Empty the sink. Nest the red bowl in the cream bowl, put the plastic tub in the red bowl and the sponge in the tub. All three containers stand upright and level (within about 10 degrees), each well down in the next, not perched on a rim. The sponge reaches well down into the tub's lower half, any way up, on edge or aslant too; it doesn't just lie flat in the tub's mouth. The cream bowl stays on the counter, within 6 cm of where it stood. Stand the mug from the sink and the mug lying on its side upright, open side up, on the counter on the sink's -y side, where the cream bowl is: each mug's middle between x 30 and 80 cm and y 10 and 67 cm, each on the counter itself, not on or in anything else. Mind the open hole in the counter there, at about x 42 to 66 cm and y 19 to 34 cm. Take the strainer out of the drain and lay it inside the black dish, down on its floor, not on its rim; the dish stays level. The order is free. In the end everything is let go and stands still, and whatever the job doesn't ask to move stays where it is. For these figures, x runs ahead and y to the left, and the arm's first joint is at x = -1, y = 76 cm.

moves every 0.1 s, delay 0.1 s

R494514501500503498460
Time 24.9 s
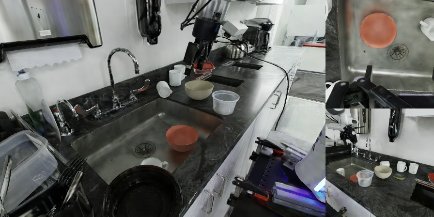C530 R525549391479598508444495417085e637455325

R488527503500507497460
R477549505499513494460
R468566509500519491466
R462578513500522489474
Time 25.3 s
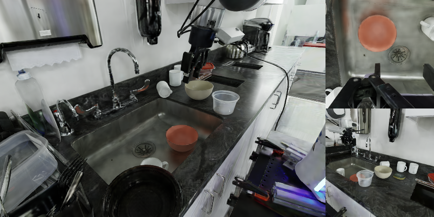C530 R523556390483598508438495422059e631454329

R456582515500524488484
R452583517499525488493
R450583518498526489500
R451584518498526489500
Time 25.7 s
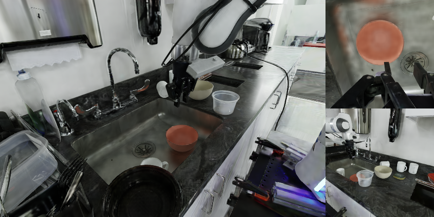C530 R514580391498599510422504438038e608455341

R452585518498527489500
R461579516499524490500
R471574513499522490500
R482549511500515492500
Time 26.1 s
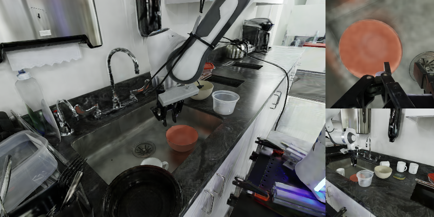C530 R504604394509599506410511459038e586464358

R489526510501509494500
R493506510502504497500
R496496508503502498500
R499493507503501498500
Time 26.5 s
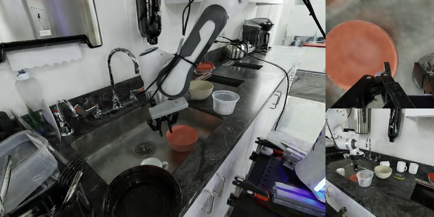C530 R500615395514599503407514467038e576472364

R501494506503501497500
R501495504502501498500
R501497503
R501499501
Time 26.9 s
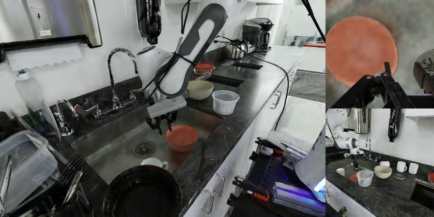C530 R500613396515599505407516468038e576472363

hold
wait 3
R501513500
R502527501
R502534501
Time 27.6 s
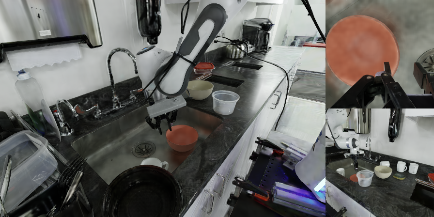C530 R500613397516599505407517468038e576472363

R501538501
R498535501
R497530502
R495521502500500503462
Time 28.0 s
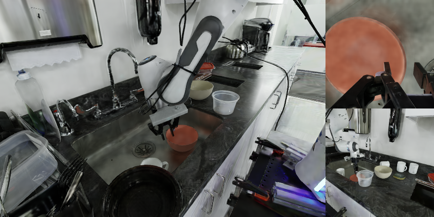C530 R503622397518598505407519468038e572476365

R493514502500500503462
R492509501500500503464
R491506501500500503474
R492506501500500503483
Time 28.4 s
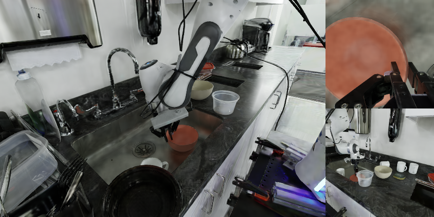C530 R504625397518598505407519468013e571477366

R493506501500500503492
R494507501
R495506500
R497492499
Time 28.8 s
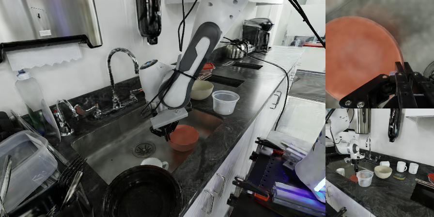C530 R502625397517598505407518468005e571477366

R499479498
R501454502500502501496
R504431505500504500496
R511412514499507499496
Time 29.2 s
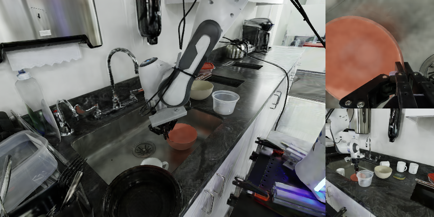C530 R500621399515599507406516469005e573476365

R518401520498509498496
R525401529497509499496
R529405534496508499496
R532414541495508499496
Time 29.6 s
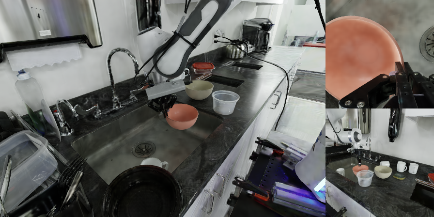C530 R502596408515599508404516479005e583467361

R534421545495508499496
R535431550494509499496
R535439553494509499496
R537451559494509499496
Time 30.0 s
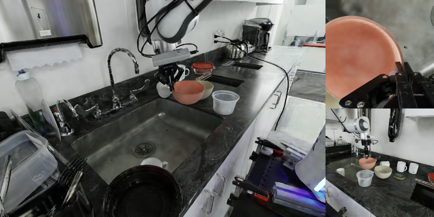C530 R510574426516598507402516490005e591462360

R537460563494509500496
R538476565493509500496
R536489567493510500496
R527509552493509500496
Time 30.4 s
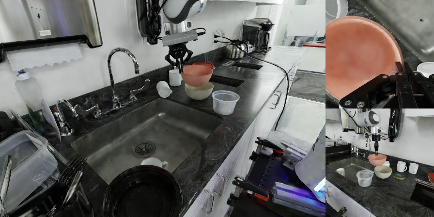C530 R523563448517598506401517502005e594463364

R517524536493507501496
R505538515493504501496
R497544502494501502496
R493538496495499502496
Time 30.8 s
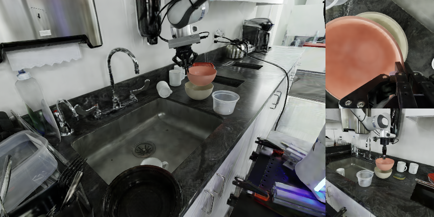C530 R530571462519598502402518510005e591467372

R494529494496499503496
R496519492496500503496
R497513492497500503496
R498506491497500503496
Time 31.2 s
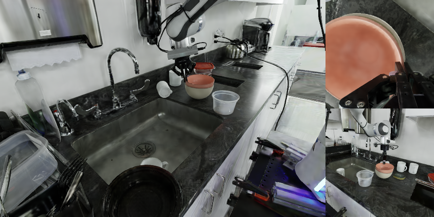C530 R529582463519598501402519510005e588471376

R498501490497500503496
R499500490497500503496
R499500490497500503496
R499500490497500503496
R499500490497500503496
R499500490497500503496
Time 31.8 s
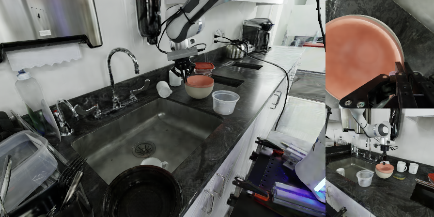C530 R529582463519598501402519510005e587471376

R500500491497500502496
R501500493498499502496
R502500494
R502500496
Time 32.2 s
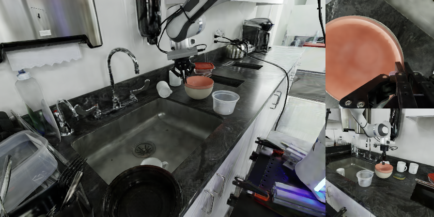C530 R528582461517599500402517510005e587471376

R502500497
R502500498
hold
hold
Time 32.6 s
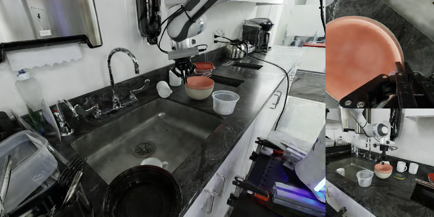C530 R528582460516599499402516509005e588470375

hold
hold
R501500501500500499520
R501499501500500499520
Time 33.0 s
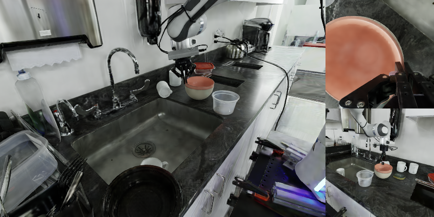C530 R528583460516599499402516509005e588470375

R500499501500500499519
R499498503500500499510
R497485503
R495473504
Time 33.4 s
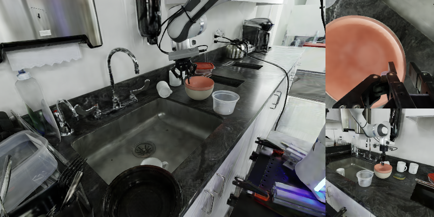C530 R529583460516599498402516509025e588470375

R499471518501498498500
R503474533503496497500
R514487555503495497540
R524500574503496496540
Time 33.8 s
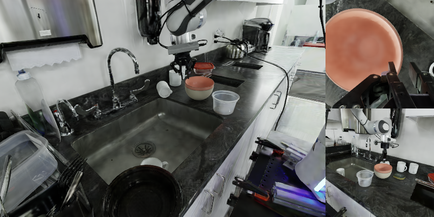C530 R528576463515599500401515507026e589470376

R536521574501499496540
R542537567499502497540
R543550545493510502540
R539555529488518508532
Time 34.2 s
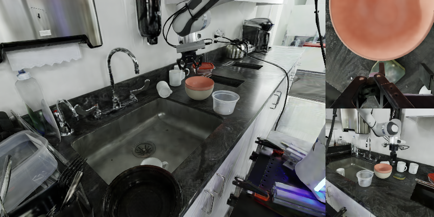C530 R541581480516599499402516508057e590476384

R527543527484526514523
R519530533481531518514
R508514538479534519505
R500505542477535520500
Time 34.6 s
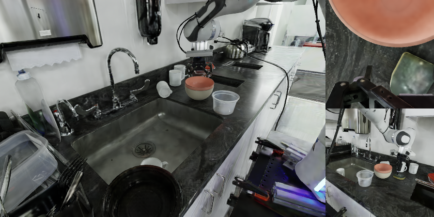C530 R551593485503598483405508529085e593483394

R493502537479533518500
R489502531480530516500
R487504521486520510500
R487505513492512504500
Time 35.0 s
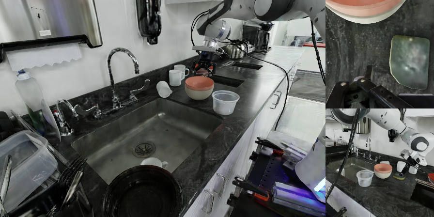C530 R555593495471589465420498560084e602497407

R487504508496506500500
R487502504497503499500
R489501502498502498500
R492502502498502498500
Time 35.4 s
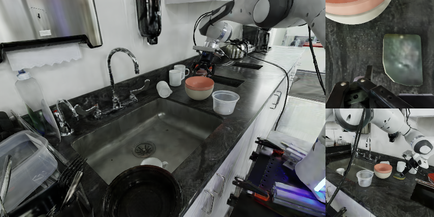C530 R553593497466587463424498565084e603502410

R494502503
R497502503
R500501503
R502500502
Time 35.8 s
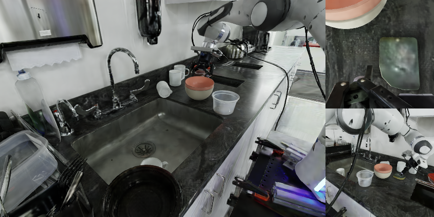C530 R551594497466586462425500566084e602504411

R503499501
R502499500
hold
hold
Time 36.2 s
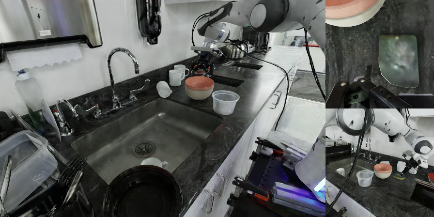C530 R551594498467587463425500567084e602505411

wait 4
R497513497
R494526495
R493532494
R493534495
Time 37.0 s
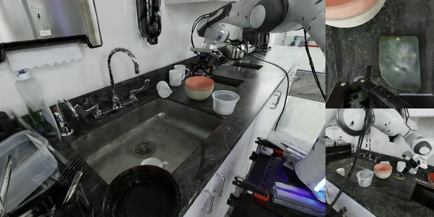C530 R551596497467586461425501566084e602506411

R495525499502501501460
R497514501502501501460
R499506502503500501460
R500503503503500501460
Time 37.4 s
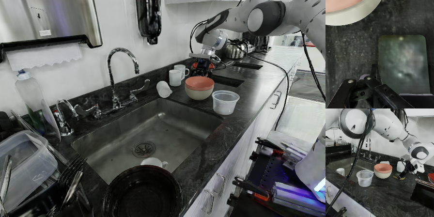C530 R549603495467586461426502567068e601508411

R500503503503500501460
R501504502502500501460
R502493500503499500460
R503482498503499500460
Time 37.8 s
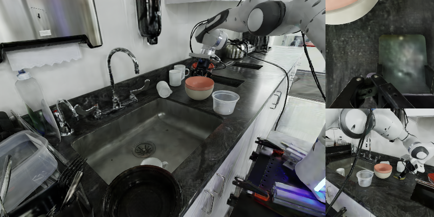C530 R549603496467586462426501567058e601508411

R513475494512495494490
R523470491521491489490
R541470479527487484490
R541474471522488485490
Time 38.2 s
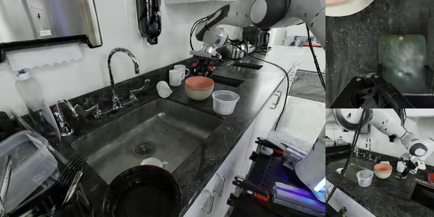C530 R551599500471592474424495565058e600499407

R554478456523487484490
R548490456517490487490
R557488447520489486490
R562482439523487485490
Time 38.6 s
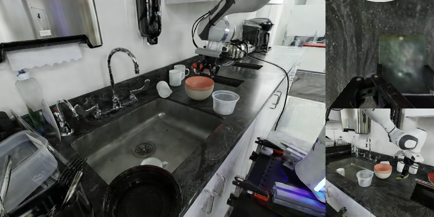C530 R564593495486599495417491556058e600478392

R556468426523487486490
R546457411521487488490
R527451400517490491490
R511447397515492493490
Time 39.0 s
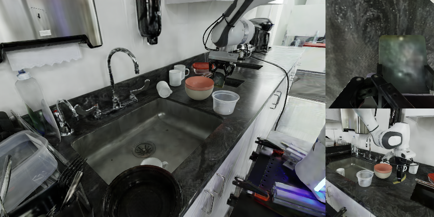C530 R581587480501599517411493544058e607463372

R494447400515493495490
R485448404515493495490
R477455408519492493490
R472462411523491490490
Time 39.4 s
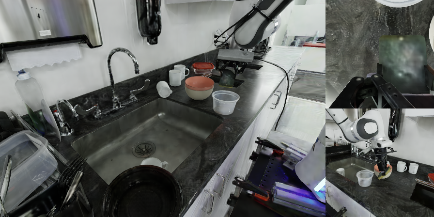C530 R579575452505595529407494536058e621454344

R475477423528490487490
R482488437532490484490
R495507464526494487490
R502521487519497491490
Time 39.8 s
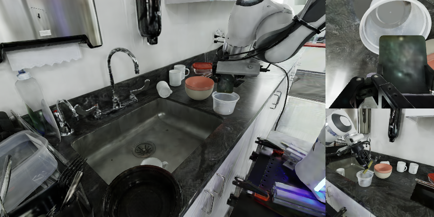C530 R569571426510585552403498523058e627455321

R504531504511499496490
R500538512506499498490
R495535513
R490530513
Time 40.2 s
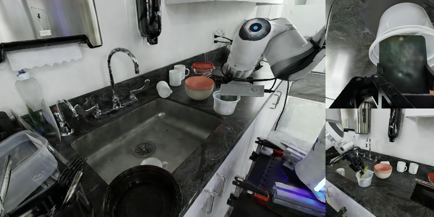C530 R573581422515577562402501521058e620455318

R485515514
R483504516
R483497517503499502490
R485493517503499502490
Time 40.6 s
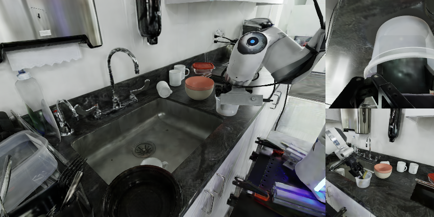C530 R573589421515578560402502522058e615454326

R486492516503498501490
R487492516503498501490
R489494513503499501490
R493497509
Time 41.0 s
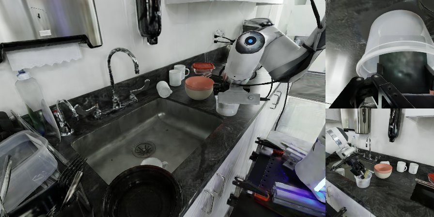C530 R571588423514577562402501521058e614454328

R496499504
hold
hold
R502499499
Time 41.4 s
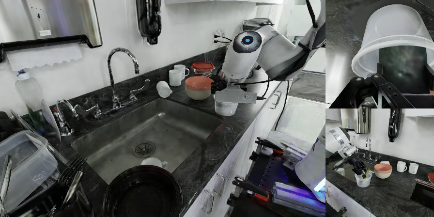C530 R569587425513577563402500521058e613454330

R503499499
R503499499
R503499499
R503499499
R503499499
R502499499
R502499499
R502499499
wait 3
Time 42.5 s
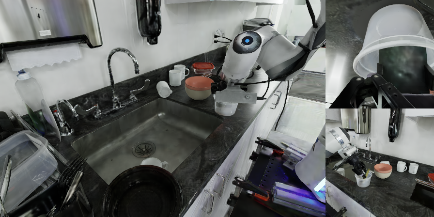C530 R569587425514577563402500521058e613454330

hold
hold
hold
hold
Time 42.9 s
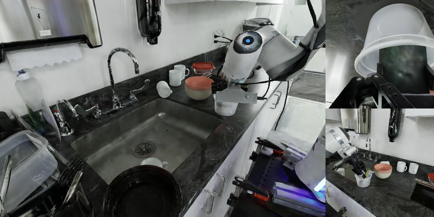C530 R570587425514576563402500521058e613454329

hold
hold
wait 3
R500501500500500500516
R500501500500500500516
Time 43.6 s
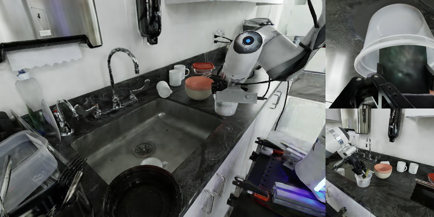C530 R570587425514576563402500521058e613454329

R500501500500500500516
R499500500500500500511
R497489491
R496478482
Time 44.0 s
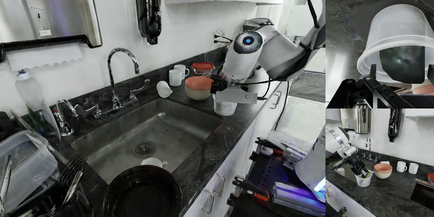C530 R570587425514576563402500521074e613454329

R490468476491494495500
R488460473483489490500
R482465478473483485460e543501494
R475474481465478482460e527496523
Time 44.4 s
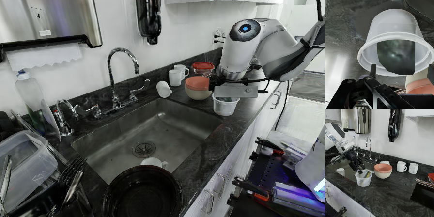C530 R566580420515580558402505518073e620454322

R469486485459475480460e503493548
R464497490455474479468e476492566
R467505496458476480477
R471512501462479482486
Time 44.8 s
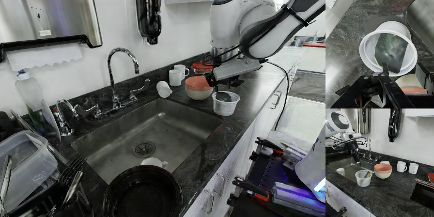C530 R560572414522592534404526492039e626454326

R479514504472486487500
R485512505482492493500
R489509504489496497500
R493504501492498499500
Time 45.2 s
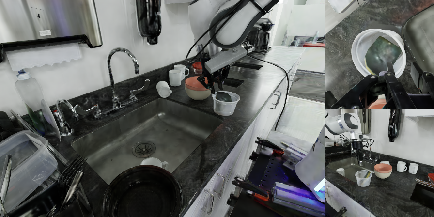C530 R556575414531594516410535473030e617453339

R494501500494499500500
R495500500494499500500
R495501501495499500500
R497502501497499500500
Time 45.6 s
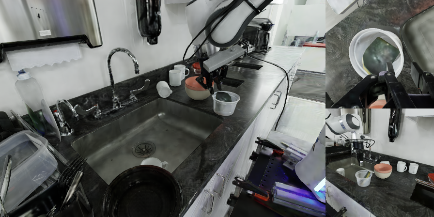C530 R555575414532594513411534471030e615453341

R498503501
R499502500
hold
hold
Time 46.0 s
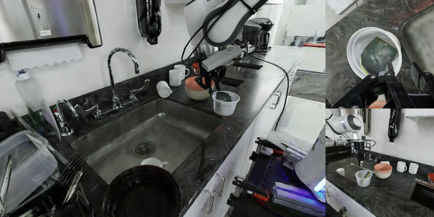C530 R554576414532594511411534469030e614453342

hold
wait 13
R502501499
R503513503
R504526506
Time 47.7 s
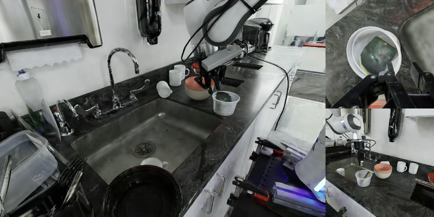C530 R554576414531594511411533469030e614453342

R505532508
R505535511
R505532512
R505528512
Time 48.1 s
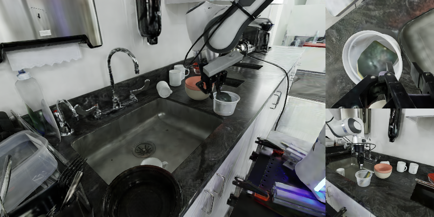C530 R556582414532594509411533469030e612454344

R503520511502500500470
R501514509503500500470
R499509509503500501472
R499507509503500501482
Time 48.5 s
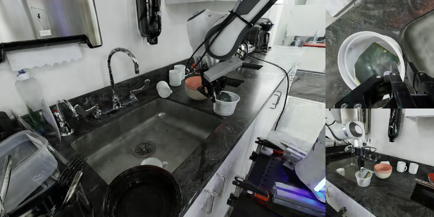C530 R557586415532594508411533469014e610454347

R499506509503500501491
R499506508503500500494
R500493506502499500494
R500479502501499500494
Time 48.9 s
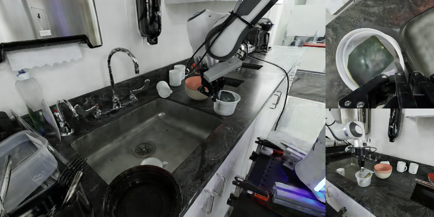C530 R557586416532594510411533470006e610454346

R497454507501497500494
R494430512501495500494
R486416525500493499494
R479412535498491499494
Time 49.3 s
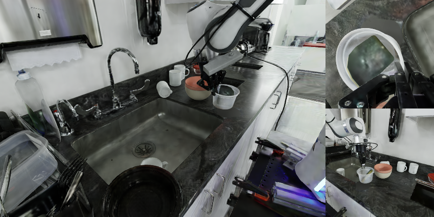C530 R555577420531594513411533469006e612454344

R469429549497490499494
R461447560495490499494
R455474567494490498494
R451495571494490497494
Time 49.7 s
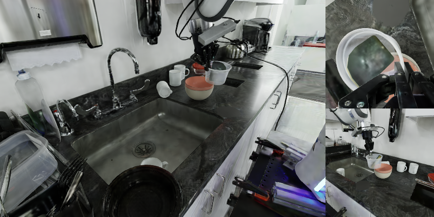C530 R547555434528594519414533462006e612454345

R459520556494491497494
R469536540494492496494
R481548522495494497494
R487551513497495498494
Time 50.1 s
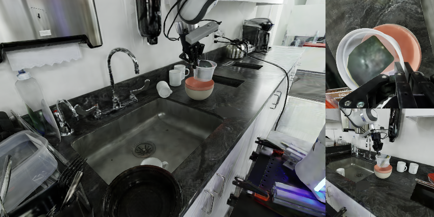C530 R538559448528594518416533456006e602458357

R492542507498496499494
R495533504499497499494
R497523502
R498517500
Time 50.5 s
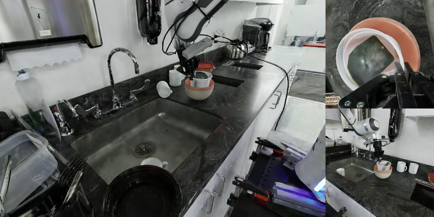C530 R536575452529594516419533452006e595462365

R498509499
R498504499
hold
hold
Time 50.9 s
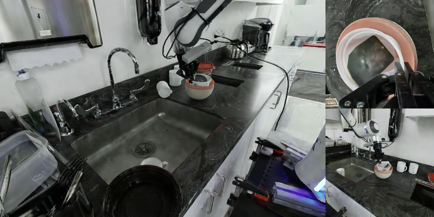C530 R535578452529594517419533452006e594463366

hold
hold
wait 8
R500500500500500500516
R500500500500500500516
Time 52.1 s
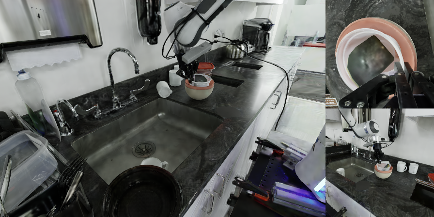C530 R535578452529594517419533452006e594463366

R500500500500500500516
R500499500500500500507
R496485497
R492471495
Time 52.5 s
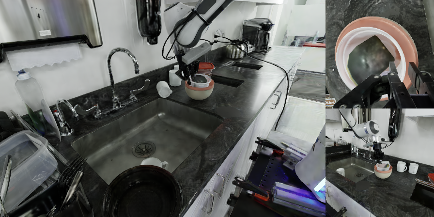C530 R535579452529594517419533451022e594463366

R484471483499500503500
R479474470498500505500
R474498451496500506508
R471520436495500507508
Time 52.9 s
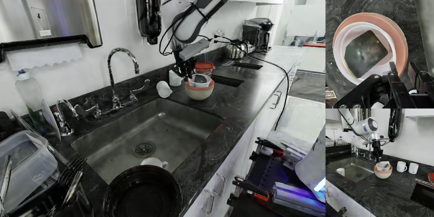C530 R531574450526595519419532451022e594462364

R468540430495500508507
R467551431495500508500
R464554437495500509500
R459556443495500509500
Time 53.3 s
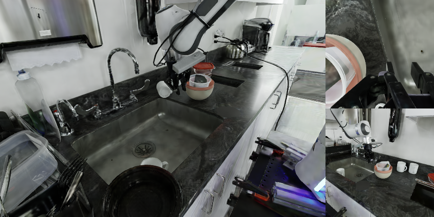C530 R519585430518597517418524448030e592462361

R452558450495500509500
R447558455495501508500
R441559462495501508500
R437558468495501508500
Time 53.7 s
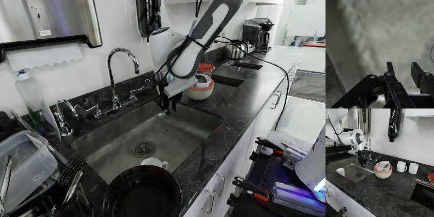C530 R506602413509599514417515446030e584467363

R431559475496500507500
R428560480496500507500
R431564486497500507500
R436567490497500507500
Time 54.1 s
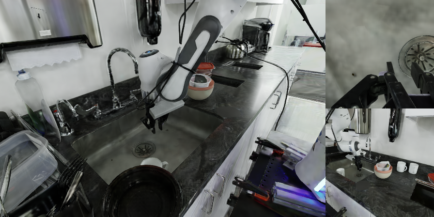C530 R488619403501600510417506445030e571478368

R453561498498500505500
R467553505499500504500e468549509
R479539511
R486527512
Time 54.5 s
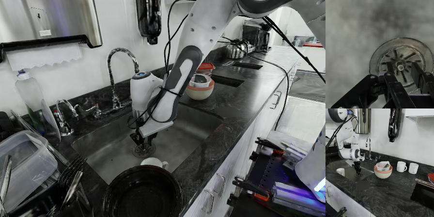C530 R477635398496600506417500444030e561491371

R489517511
R491512509
R492507508
R494504507
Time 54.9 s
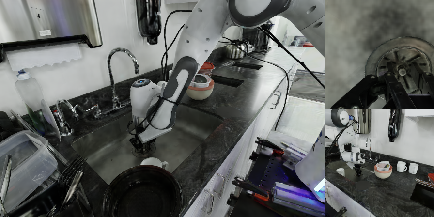C530 R475643400495600507417499444030e558498373

R494501507
R495500506
R495500506
R496500506
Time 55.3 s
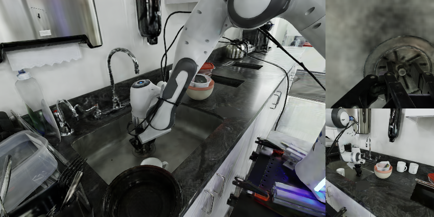C530 R474644400495600507417499444030e557499373

R497501505
R498501503
hold
hold
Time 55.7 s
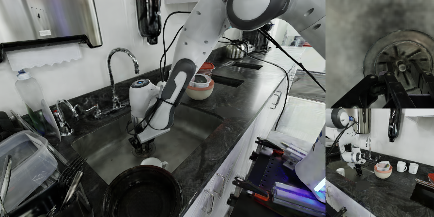C530 R473644402494600508417499445030e557499372

hold
R502499500
R502499500
R502499500
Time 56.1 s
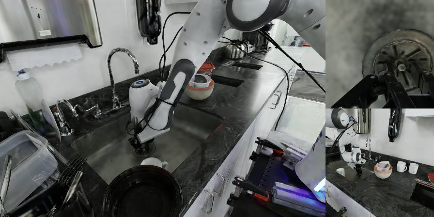C530 R473644402494600507417499445030e556500372

R502499499
hold
hold
hold
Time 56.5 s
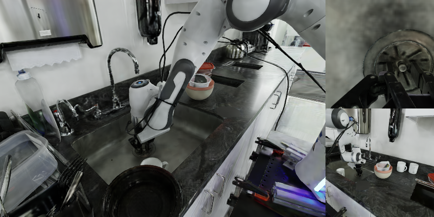C530 R473644402495600507417500444030e556500372

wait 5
R500499500500500500470
R500499500500500500470
R500499500500500500472
R500499500500500500482
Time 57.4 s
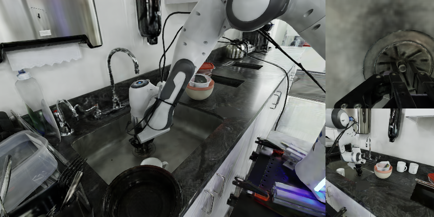C530 R473644402495600507417500444015e556500372

R500499500500500500489
R500499500500500500490
R500486500500500500490
R500473500
R501454495
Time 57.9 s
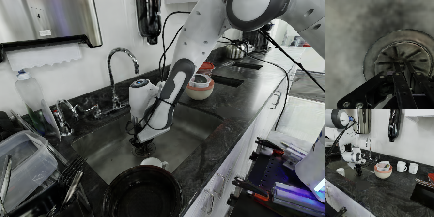C530 R473643402495600507417500444011e557498372

R504439489500498500490
R509430472499497500490
R515426457499496499490
R520430443499496499490
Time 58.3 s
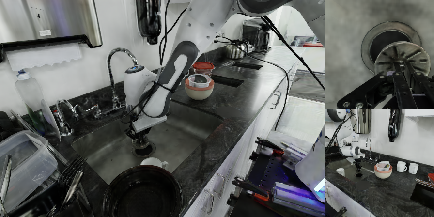C530 R470627399495600508418500443011e561489368

R523434435499496499490
R524439430500497500490
R524443429500498500490
R524446429500498500490
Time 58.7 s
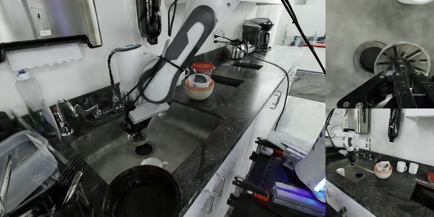C530 R472609383495600507421500438011e569476360

R523448429
R522451429501499500490
R521454428501499501490
R521461426501499501490
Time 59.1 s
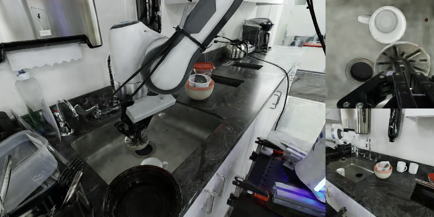C530 R476592357495600506425500434011e580465349

R520467424501499501490
R519477422501499501490
R518485421501499501490
R516499424501498501490
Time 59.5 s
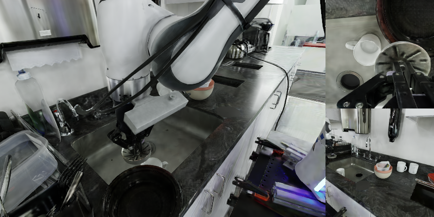C530 R481582332495600506428501431011e588460340

R514509429500498501490
R509525452
R504537474501500502490
R497547493
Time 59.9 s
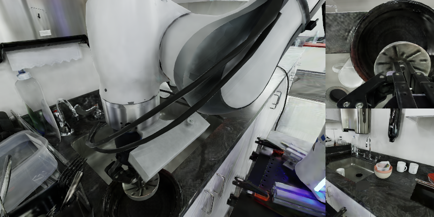C530 R486582311496600505431501428011e589459336

R492553500500501503490
R490547502500501503490
R489539501500501504490
R489525500500501504490
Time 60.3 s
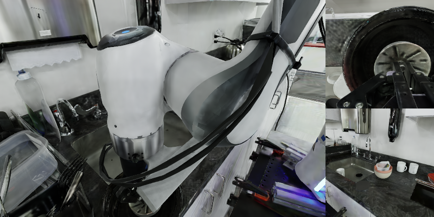C530 R488594309497600506431503428011e583462337

R489514498500502504490
R490506498500502504490
R489503499500501505490
R488503499500501505490
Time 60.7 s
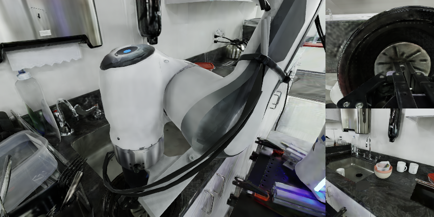C530 R488600310498600506431503428011e579464337

R489503500500501505490
R492504500500501503490
R495504500
R497503499
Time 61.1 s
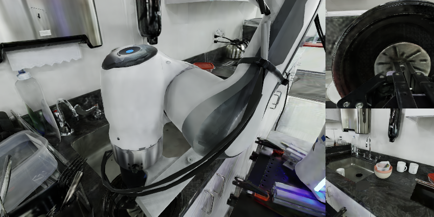C530 R486600309494600506430501428011e579465337

R498501499
hold
hold
hold
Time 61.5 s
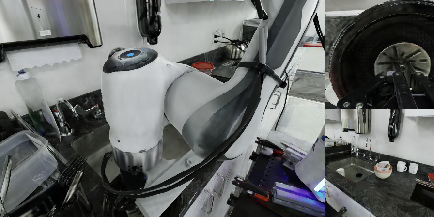C530 R486601309494600506430500428011e578465337

hold
hold
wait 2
R501500501500500500520
R501500501500500500520
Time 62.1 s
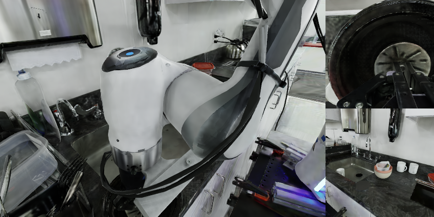C530 R485600309494600506430500428011e578465337

R501500501500500500519
R501500501500500500511
R502487500
R503473499
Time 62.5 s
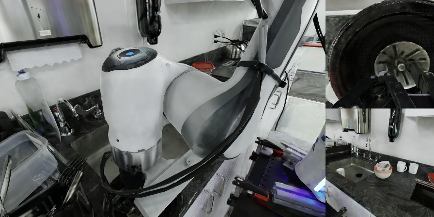C530 R485600309494600506430500428030e578465337

R504458500500501499500
R507446502500502498500
R505449520499504497500
R501458538498506496500
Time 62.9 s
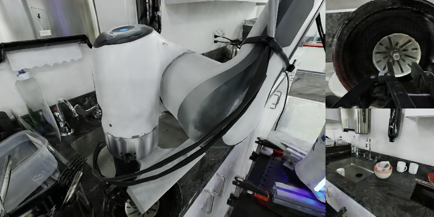C530 R484593309493600507429500430030e582463337

R497476559497508496500
R492490572496508495500
R491510575495509495500
R490523571495509494500
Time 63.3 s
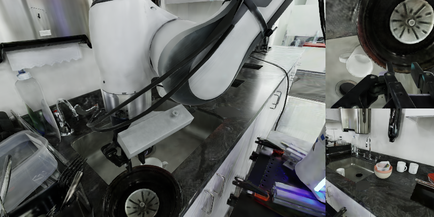C530 R481583327495600507422501437030e586461339

R492545556494509494500
R493561542494508495500
R494567524494506496500
R493566513495505498500
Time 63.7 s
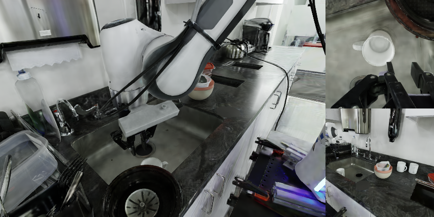C530 R480595347501600505416504446030e579465346

R493545505497503499500
R493524501
R493507499
R494498499
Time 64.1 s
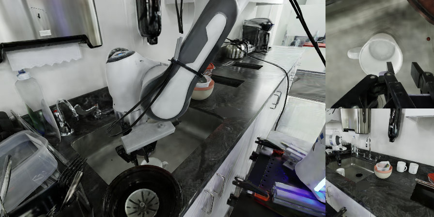C530 R480610349504600501414504449030e571472350

R495496499
R498498499
hold
hold
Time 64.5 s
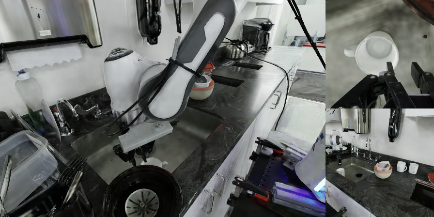C530 R478609349503600502414503449030e570472350

hold
hold
R502500499
R502500499
R502500499
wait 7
R500513501
R499528501
R499536502
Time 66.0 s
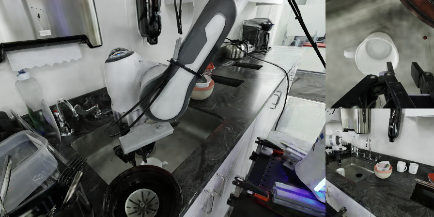C530 R478610349502600502414503449030e570473351

R498540503
R497536503
R496531503
R494520503500500500470
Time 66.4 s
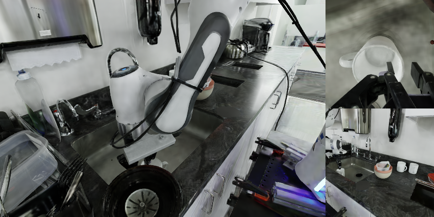C530 R480619349502600501414503449030e566476352

R493513503501500500470
R492507503501500500472
R492505503501500500482
R493505503501500500491
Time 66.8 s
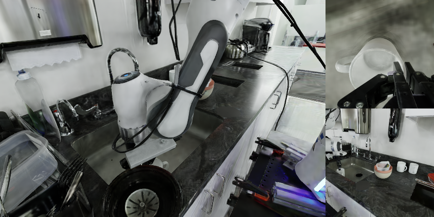C530 R480622349502600500414502449008e565478353

R493505503501500500493
R495493503501500500493
R497480502501500499493
R507461509500502499493
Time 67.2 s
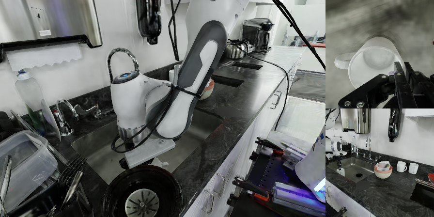C530 R479622349502600501414502449007e565477352

R517444517500505499493
R536436531500508498493
R554434542499509498493
R570440548498508498493
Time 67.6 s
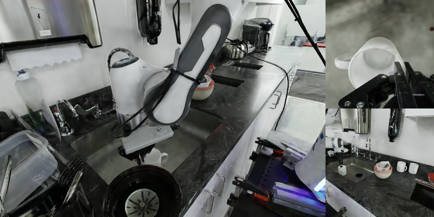C530 R479611356501600503411502454007e571472352

R578447551498507498493
R581452550498506498493
R581455548498506498493
R580457548498506498493
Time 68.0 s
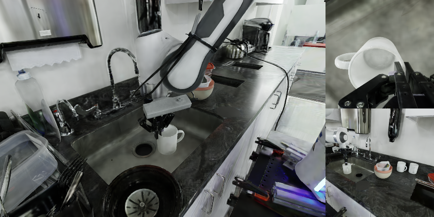C530 R496599374501600502407502463007e587462351

R578458548498506499493
R577459548498506500493
R575461547498506500493
R575464546498506500493
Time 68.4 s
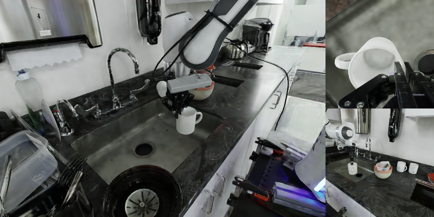C530 R515589392503600502404503471007e601456348

R573467546498506500493
R572472546498506500493
R571476546497506501494
R569483545497506501494
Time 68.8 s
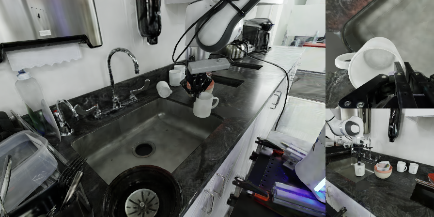C530 R533582408503600503402504479007e610454345

R567489545497506501494
R552500532498506501493
R538508520498505500494
R520514506
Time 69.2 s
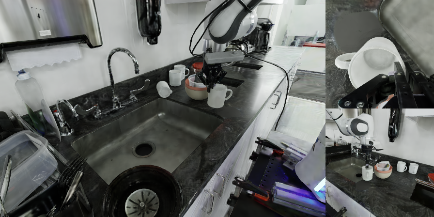C530 R552580425503600502401503488007e615453345

R508518499
R502513498
R502507498
R501501499
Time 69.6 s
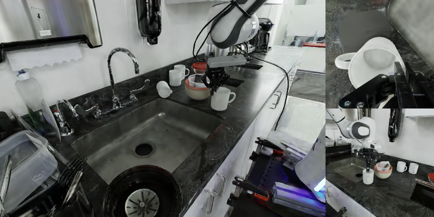C530 R556585427504600500400504492007e614454348

R501498498
R501498498
R501498498
R501498498
R502498498
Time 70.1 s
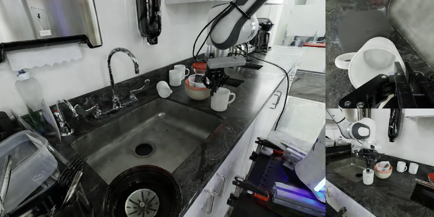C530 R556585427504600500400504491007e613454348

R502498498
R502498498
R501498497
R500498498
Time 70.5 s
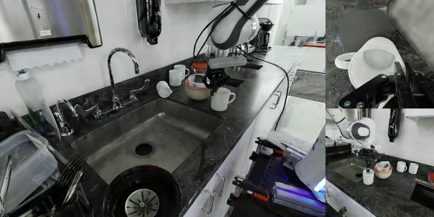C530 R557585427503600501401504490007e614454348

R499498498
R499498499
hold
hold
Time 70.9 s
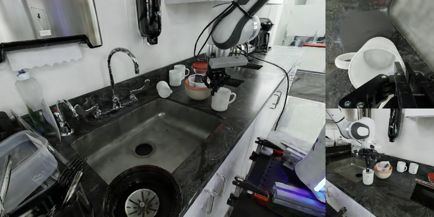C530 R557585426503600501401503490007e614454347

hold
hold
hold
R500501500500500500520
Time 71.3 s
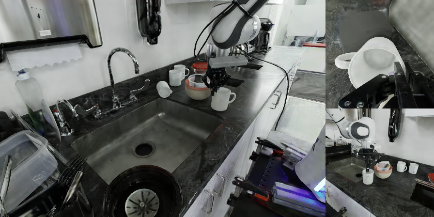C530 R557585426503600501401503490007e614454347

R500500500500500500520
R500500500500500500519
R500501500499500500510
R500488499
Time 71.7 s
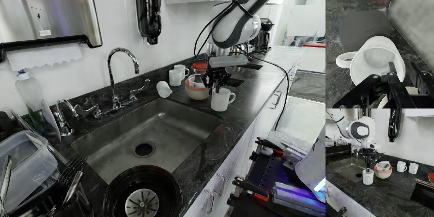C530 R557584427502600501401502490026e615454346

R500474499
R487464509501499501500
R474459520503499502500
R454466535504498503540
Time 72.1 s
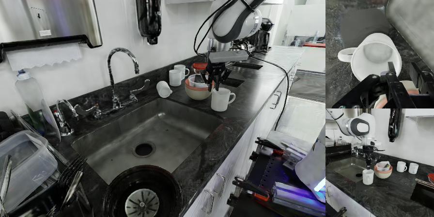C530 R556580427501600502401501490027e616453345

R438477546503498502540
R427490554502498502540
R420501561502498501540
R417513565501498501538
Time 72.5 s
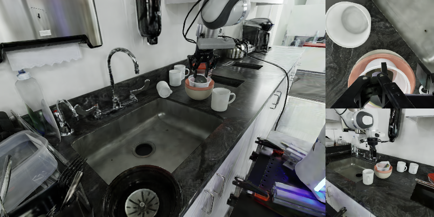C530 R540567440494599510401496486050e612454349

R416520568502499501530
R416530568502499501521
R416537569503499502513
R427547561504500502500
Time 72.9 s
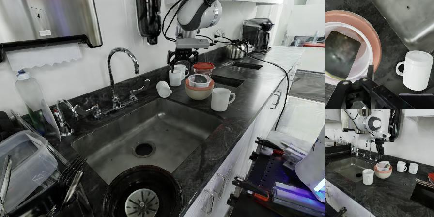C530 R518569457491599513402493483083e598461364

R437555554504500503500
R457546537503501501500
R472532523
R482517513
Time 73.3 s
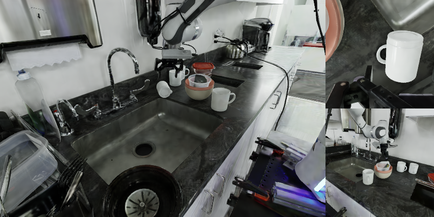C530 R504581469488598516402491481085e586472376

R488507508
R491505505
R494506502
R497508501
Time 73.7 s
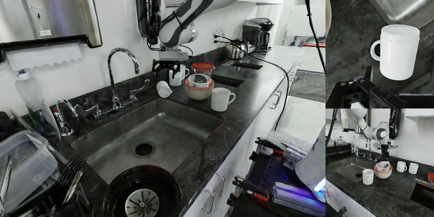C530 R500582472487598517402490481085e583475379

R501506501
R503504502
R504500502
R504498501
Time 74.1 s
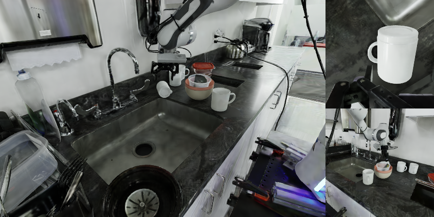C530 R499584472488598517402491483085e582477379

R503498500
R502499498
R502499497
R501499498
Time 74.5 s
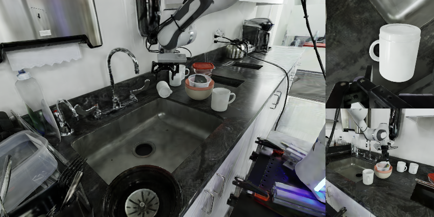C530 R500584472489598518402492482085e582477379

R501499498
R501498498
R501498499
R501498499
R501498499
R501498499
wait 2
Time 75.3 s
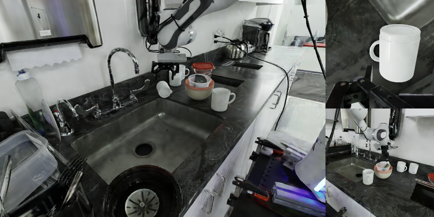C530 R500584472489598517402492482085e582477379

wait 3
R498516502
R494530506
R493539508
R490543511
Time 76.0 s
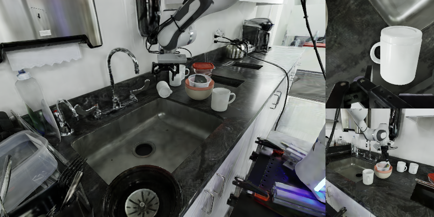C530 R500586472490598516402493483085e581478380

R488538514
R487531515502500503500
R488520514502500503500
R489512513502500503500
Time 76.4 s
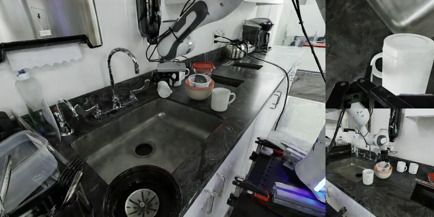C530 R500596472491598515402494482085e579482383

R490506512502500503460
R491504511502500503460
R492504510502500503460
R492505510502500503460
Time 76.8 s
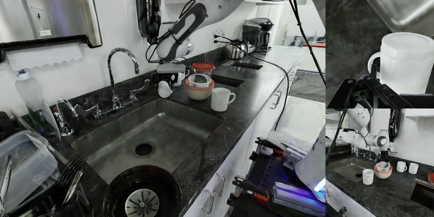C530 R499597473490598516402493482071e578483383

R493506508502500502460
R495506506501500502460
R497492503501500501460
R500478500
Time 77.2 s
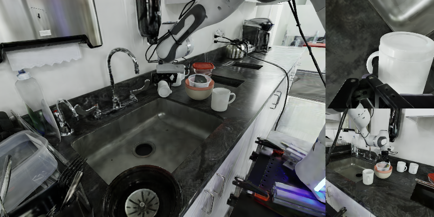C530 R498597475489598517402492482069e578484384

R510454497500497501490
R520431494500494500490
R539416488499492500490
R556411480498490499490
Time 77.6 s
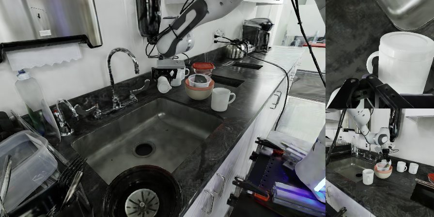C530 R498588477487597519402491481069e581480382

R572419472497489499490
R581430465497489499490
R588446460496488500490
R591458456496488500490
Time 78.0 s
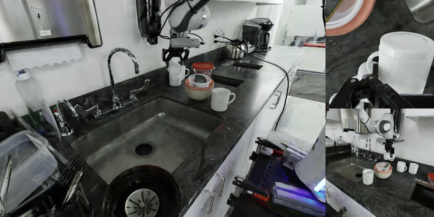C530 R513568478487597519404492474068e591469376

R595473455496488500490
R596484456497488501490
R596499459497488501490
R594509462498488502490
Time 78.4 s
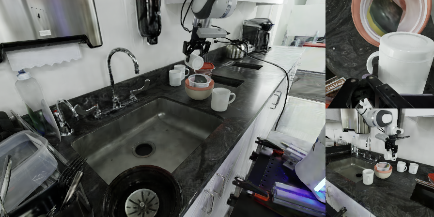C530 R543559472487598516407494464068e606459363

R588521468499488503490
R583530473500488503490
R576540479501488503490
R570546484501488503490
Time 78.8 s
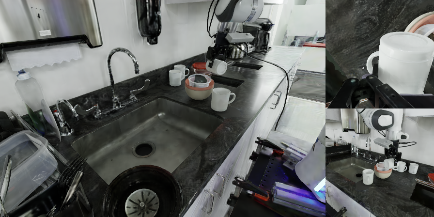C530 R571567468487598512411494455068e614456357

R560554488501488504490
R551560493501488504490
R534556496501490503490
R520550498501491502490
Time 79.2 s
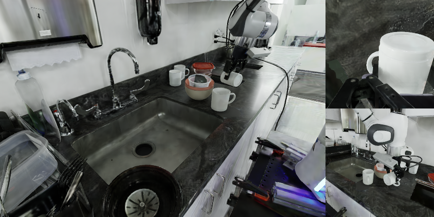C530 R589582466484598510416492447068e616456360

R506536498502494502490
R499525499502496502490
R497511499502497502490
R496502498502498502490
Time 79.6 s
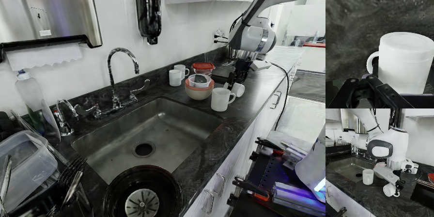C530 R594597466484598509419492442069e613460369

R497500497
R497500497
R497500497
R497500497
R497500497
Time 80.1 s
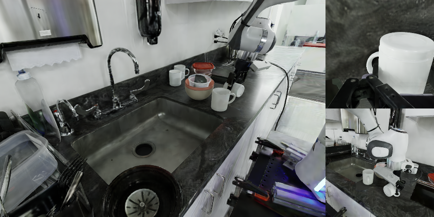C530 R594597466483598510420492441068e612460370

R497500496
R498501496
R499501496
R500501496
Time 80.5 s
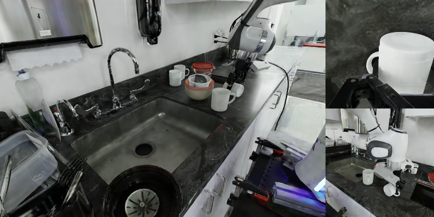C530 R594597466482598511420492441068e612460370

R500501495
R500500495
R500500495499500500517
R500500495499500500517
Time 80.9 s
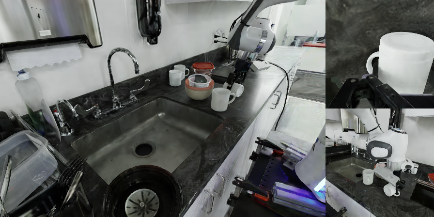C530 R593597466482598511420492441068e612460370

R500500495499500500517
R500500496500500500511
R503483498499500499500
R505468499497500498500
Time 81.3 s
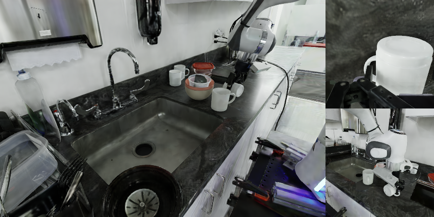C530 R593598465482598510420491440085e612460369

R509461501489500490500
R513458502481501484500
R508470507473501476500
R502484512468502470500
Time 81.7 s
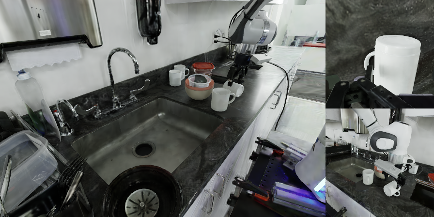C530 R594591463487599502421491439084e614458366

R497498520465502466500
R495508528464502463500
R499515530467501464500
R503517530471501465500
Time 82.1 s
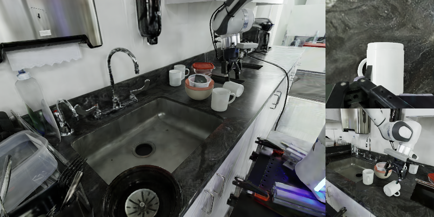C530 R591584461511595469420490441084e606465378

R505511529482501474500
R507503526491501481500
R508496519497501487500
R510490514500502490500
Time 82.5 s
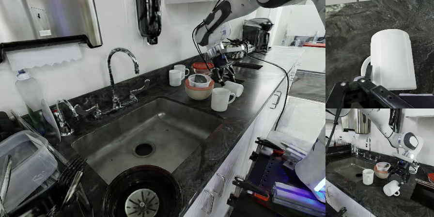C530 R590592466532579448420493441085e595485397

R511487510501502491500
R511488508501502492500
R509492506500502493500
R505497504500501495500
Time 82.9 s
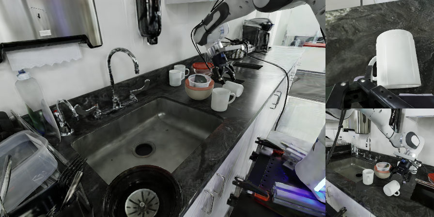C530 R591589468535578448419497442085e594488398

R502500502
R500502501
hold
hold
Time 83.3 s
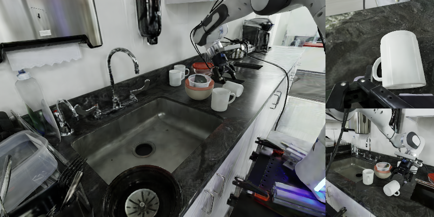C530 R592589469537576447418500443085e594490399

R500498499
R500498499
R500499499
R500499498
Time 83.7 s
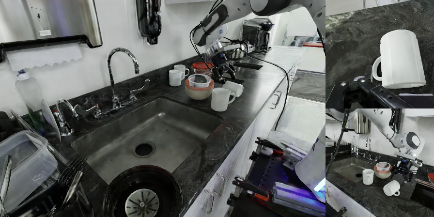C530 R592589469538576447418501442085e593490399

R500499498
R500499498
R500499498
R500499498
R500499498
R500499498
R500499498
hold
hold
R500500498
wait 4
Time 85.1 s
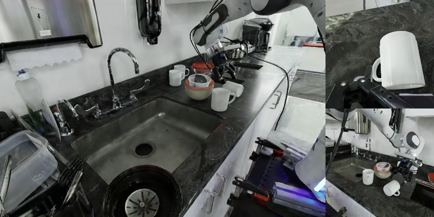C530 R592589469538576447418501442085e593489399

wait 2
R502512496500497501500
R505523491500494501500
R506528489501494501500
R508527489501495500500
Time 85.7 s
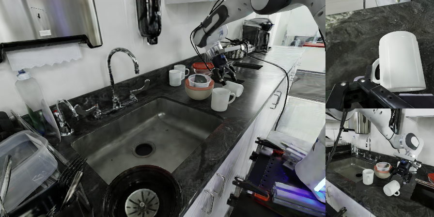C530 R593592467538576447419499441085e593489399

R506517493501497500460
R504508498501498500460
R502502502502498501460
R502500504502498501460
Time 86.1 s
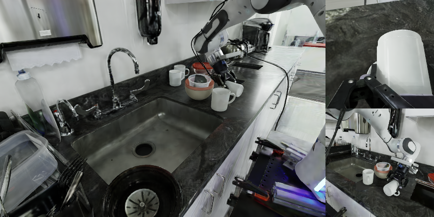C530 R594597464540575447421499439071e593488398

R501501504502499501460
R501501504502499500460
R501490504502499501460
R500480502502499501490
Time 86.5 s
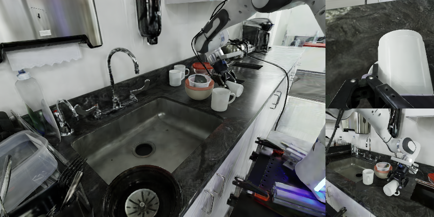C530 R594597464540576449421500438069e593487397

R498474502509497510490
R497471502515495518490
R496473501522493527490
R495474497525492534490
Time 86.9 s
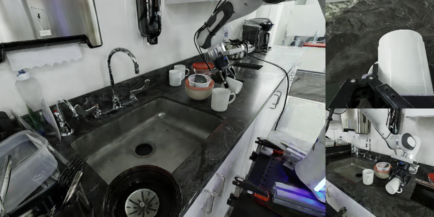C530 R594593468535584459425499434069e596480392

R491478496527492539490
R489482496528492540490
R483485503529492540490
R477486510530491540490
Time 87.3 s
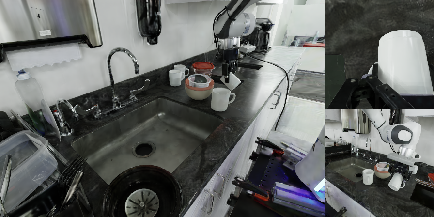C530 R591588472508598484433493426069e607466379

R470488521529492538490
R478491520522495526490
R476492527520495524490
R480493525516496518490
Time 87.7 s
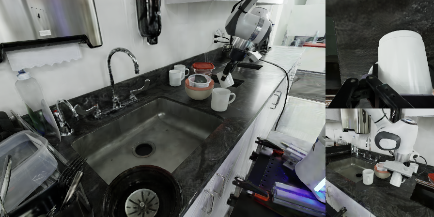C530 R583585475468594512444492417069e613460370

R475496531517495522490
R480500530515497518490
R476505537517496522490
R480505536515497518490
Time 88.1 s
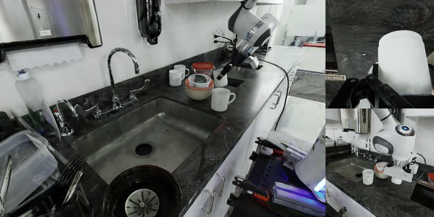C530 R577584479450583524451495413069e614461371

R481510536515497519490
R482514533514497519490
R485515530510498516490
R489516528507499512490
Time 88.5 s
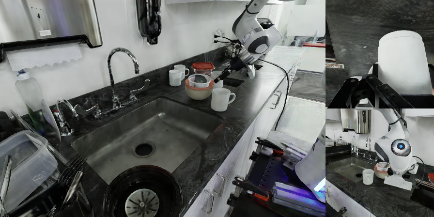C530 R574589482438572532454500411069e615463377

R490508526504500509490
R489500525504500507490
R490496523503501506490
R491496521502501506490
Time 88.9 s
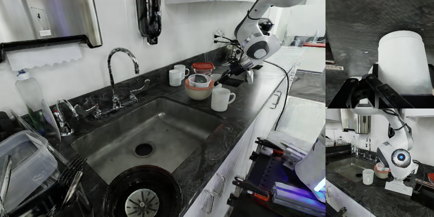C530 R573593484435569532456500410069e615466382

R492497520502502506490
R493497520502502506490
R494497518502501505490
R496497514502501504490
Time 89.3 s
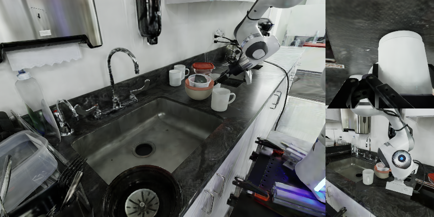C530 R572593486433567533455500411069e615467383

R498497509
R499497504
R499498500
R499498498
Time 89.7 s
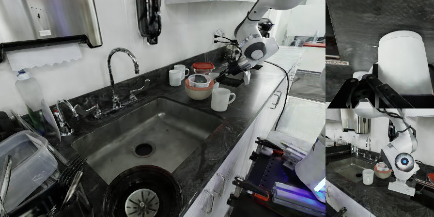C530 R571593489432564535455500411069e616469385

R500498497
R500499497
R501499497
R501499497
R501499497500500500516
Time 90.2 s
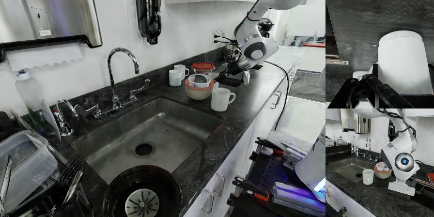C530 R571593489431564535455500411069e616469385

R501499497500500500516
R501499497500500500516
R501499497500500499511
R507490493
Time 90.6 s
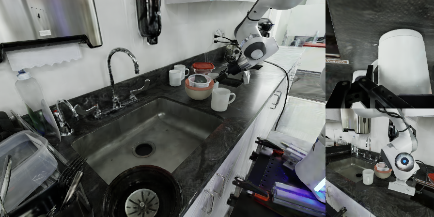C530 R571592490431564535454500411084e616468385

R513480490
R519469486
R524461483
R524455482497499499500
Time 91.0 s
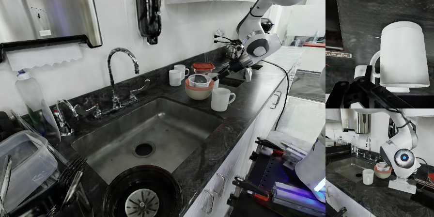C530 R573586489432563537454502411085e617466381

R521451482496499500500
R518450482496499499500
R516451483496500499500
R512467485496500499500
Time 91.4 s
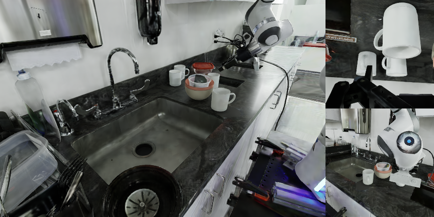C530 R579571487431562537455503411085e619460370

R508483487496500499500
R505498489495500499500
R504506492495500498500
R504507494495500498500
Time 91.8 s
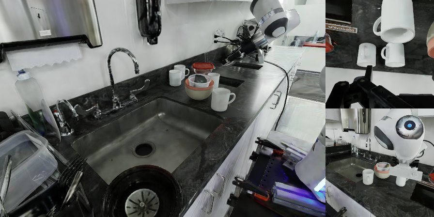C530 R580563485431562537455503411085e619457364

R503505497497500499500
R502502499
hold
hold
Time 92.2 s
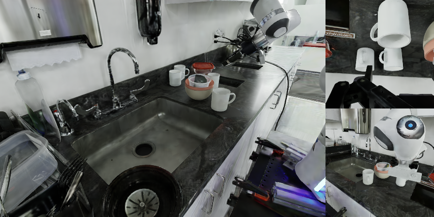C530 R582565483432564535455500411085e620457363

hold
R498500501
R498500501
R499500502
hold
R500500502
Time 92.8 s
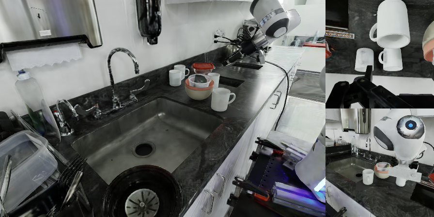C530 R581565483431564535455500411085e619457363

hold
hold
hold
hold
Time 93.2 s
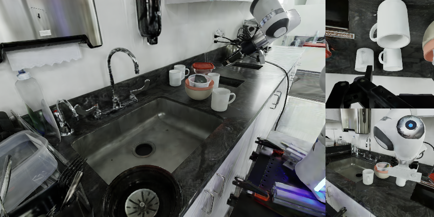C530 R581565483431564535455500411085e619457363

hold
R500500502
hold
R500500502
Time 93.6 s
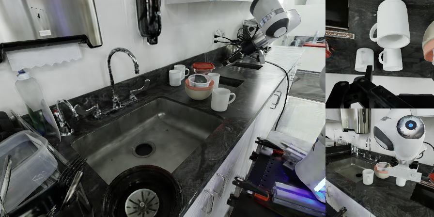C530 R581565483431564535455500411085e619457363

hold
hold
hold
hold
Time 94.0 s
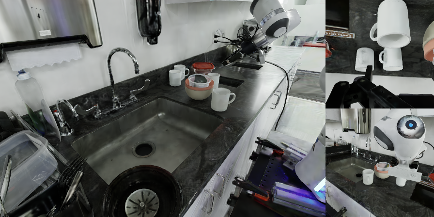C530 R581565483431564535455500411085e619457363

hold
hold
hold
hold
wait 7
done
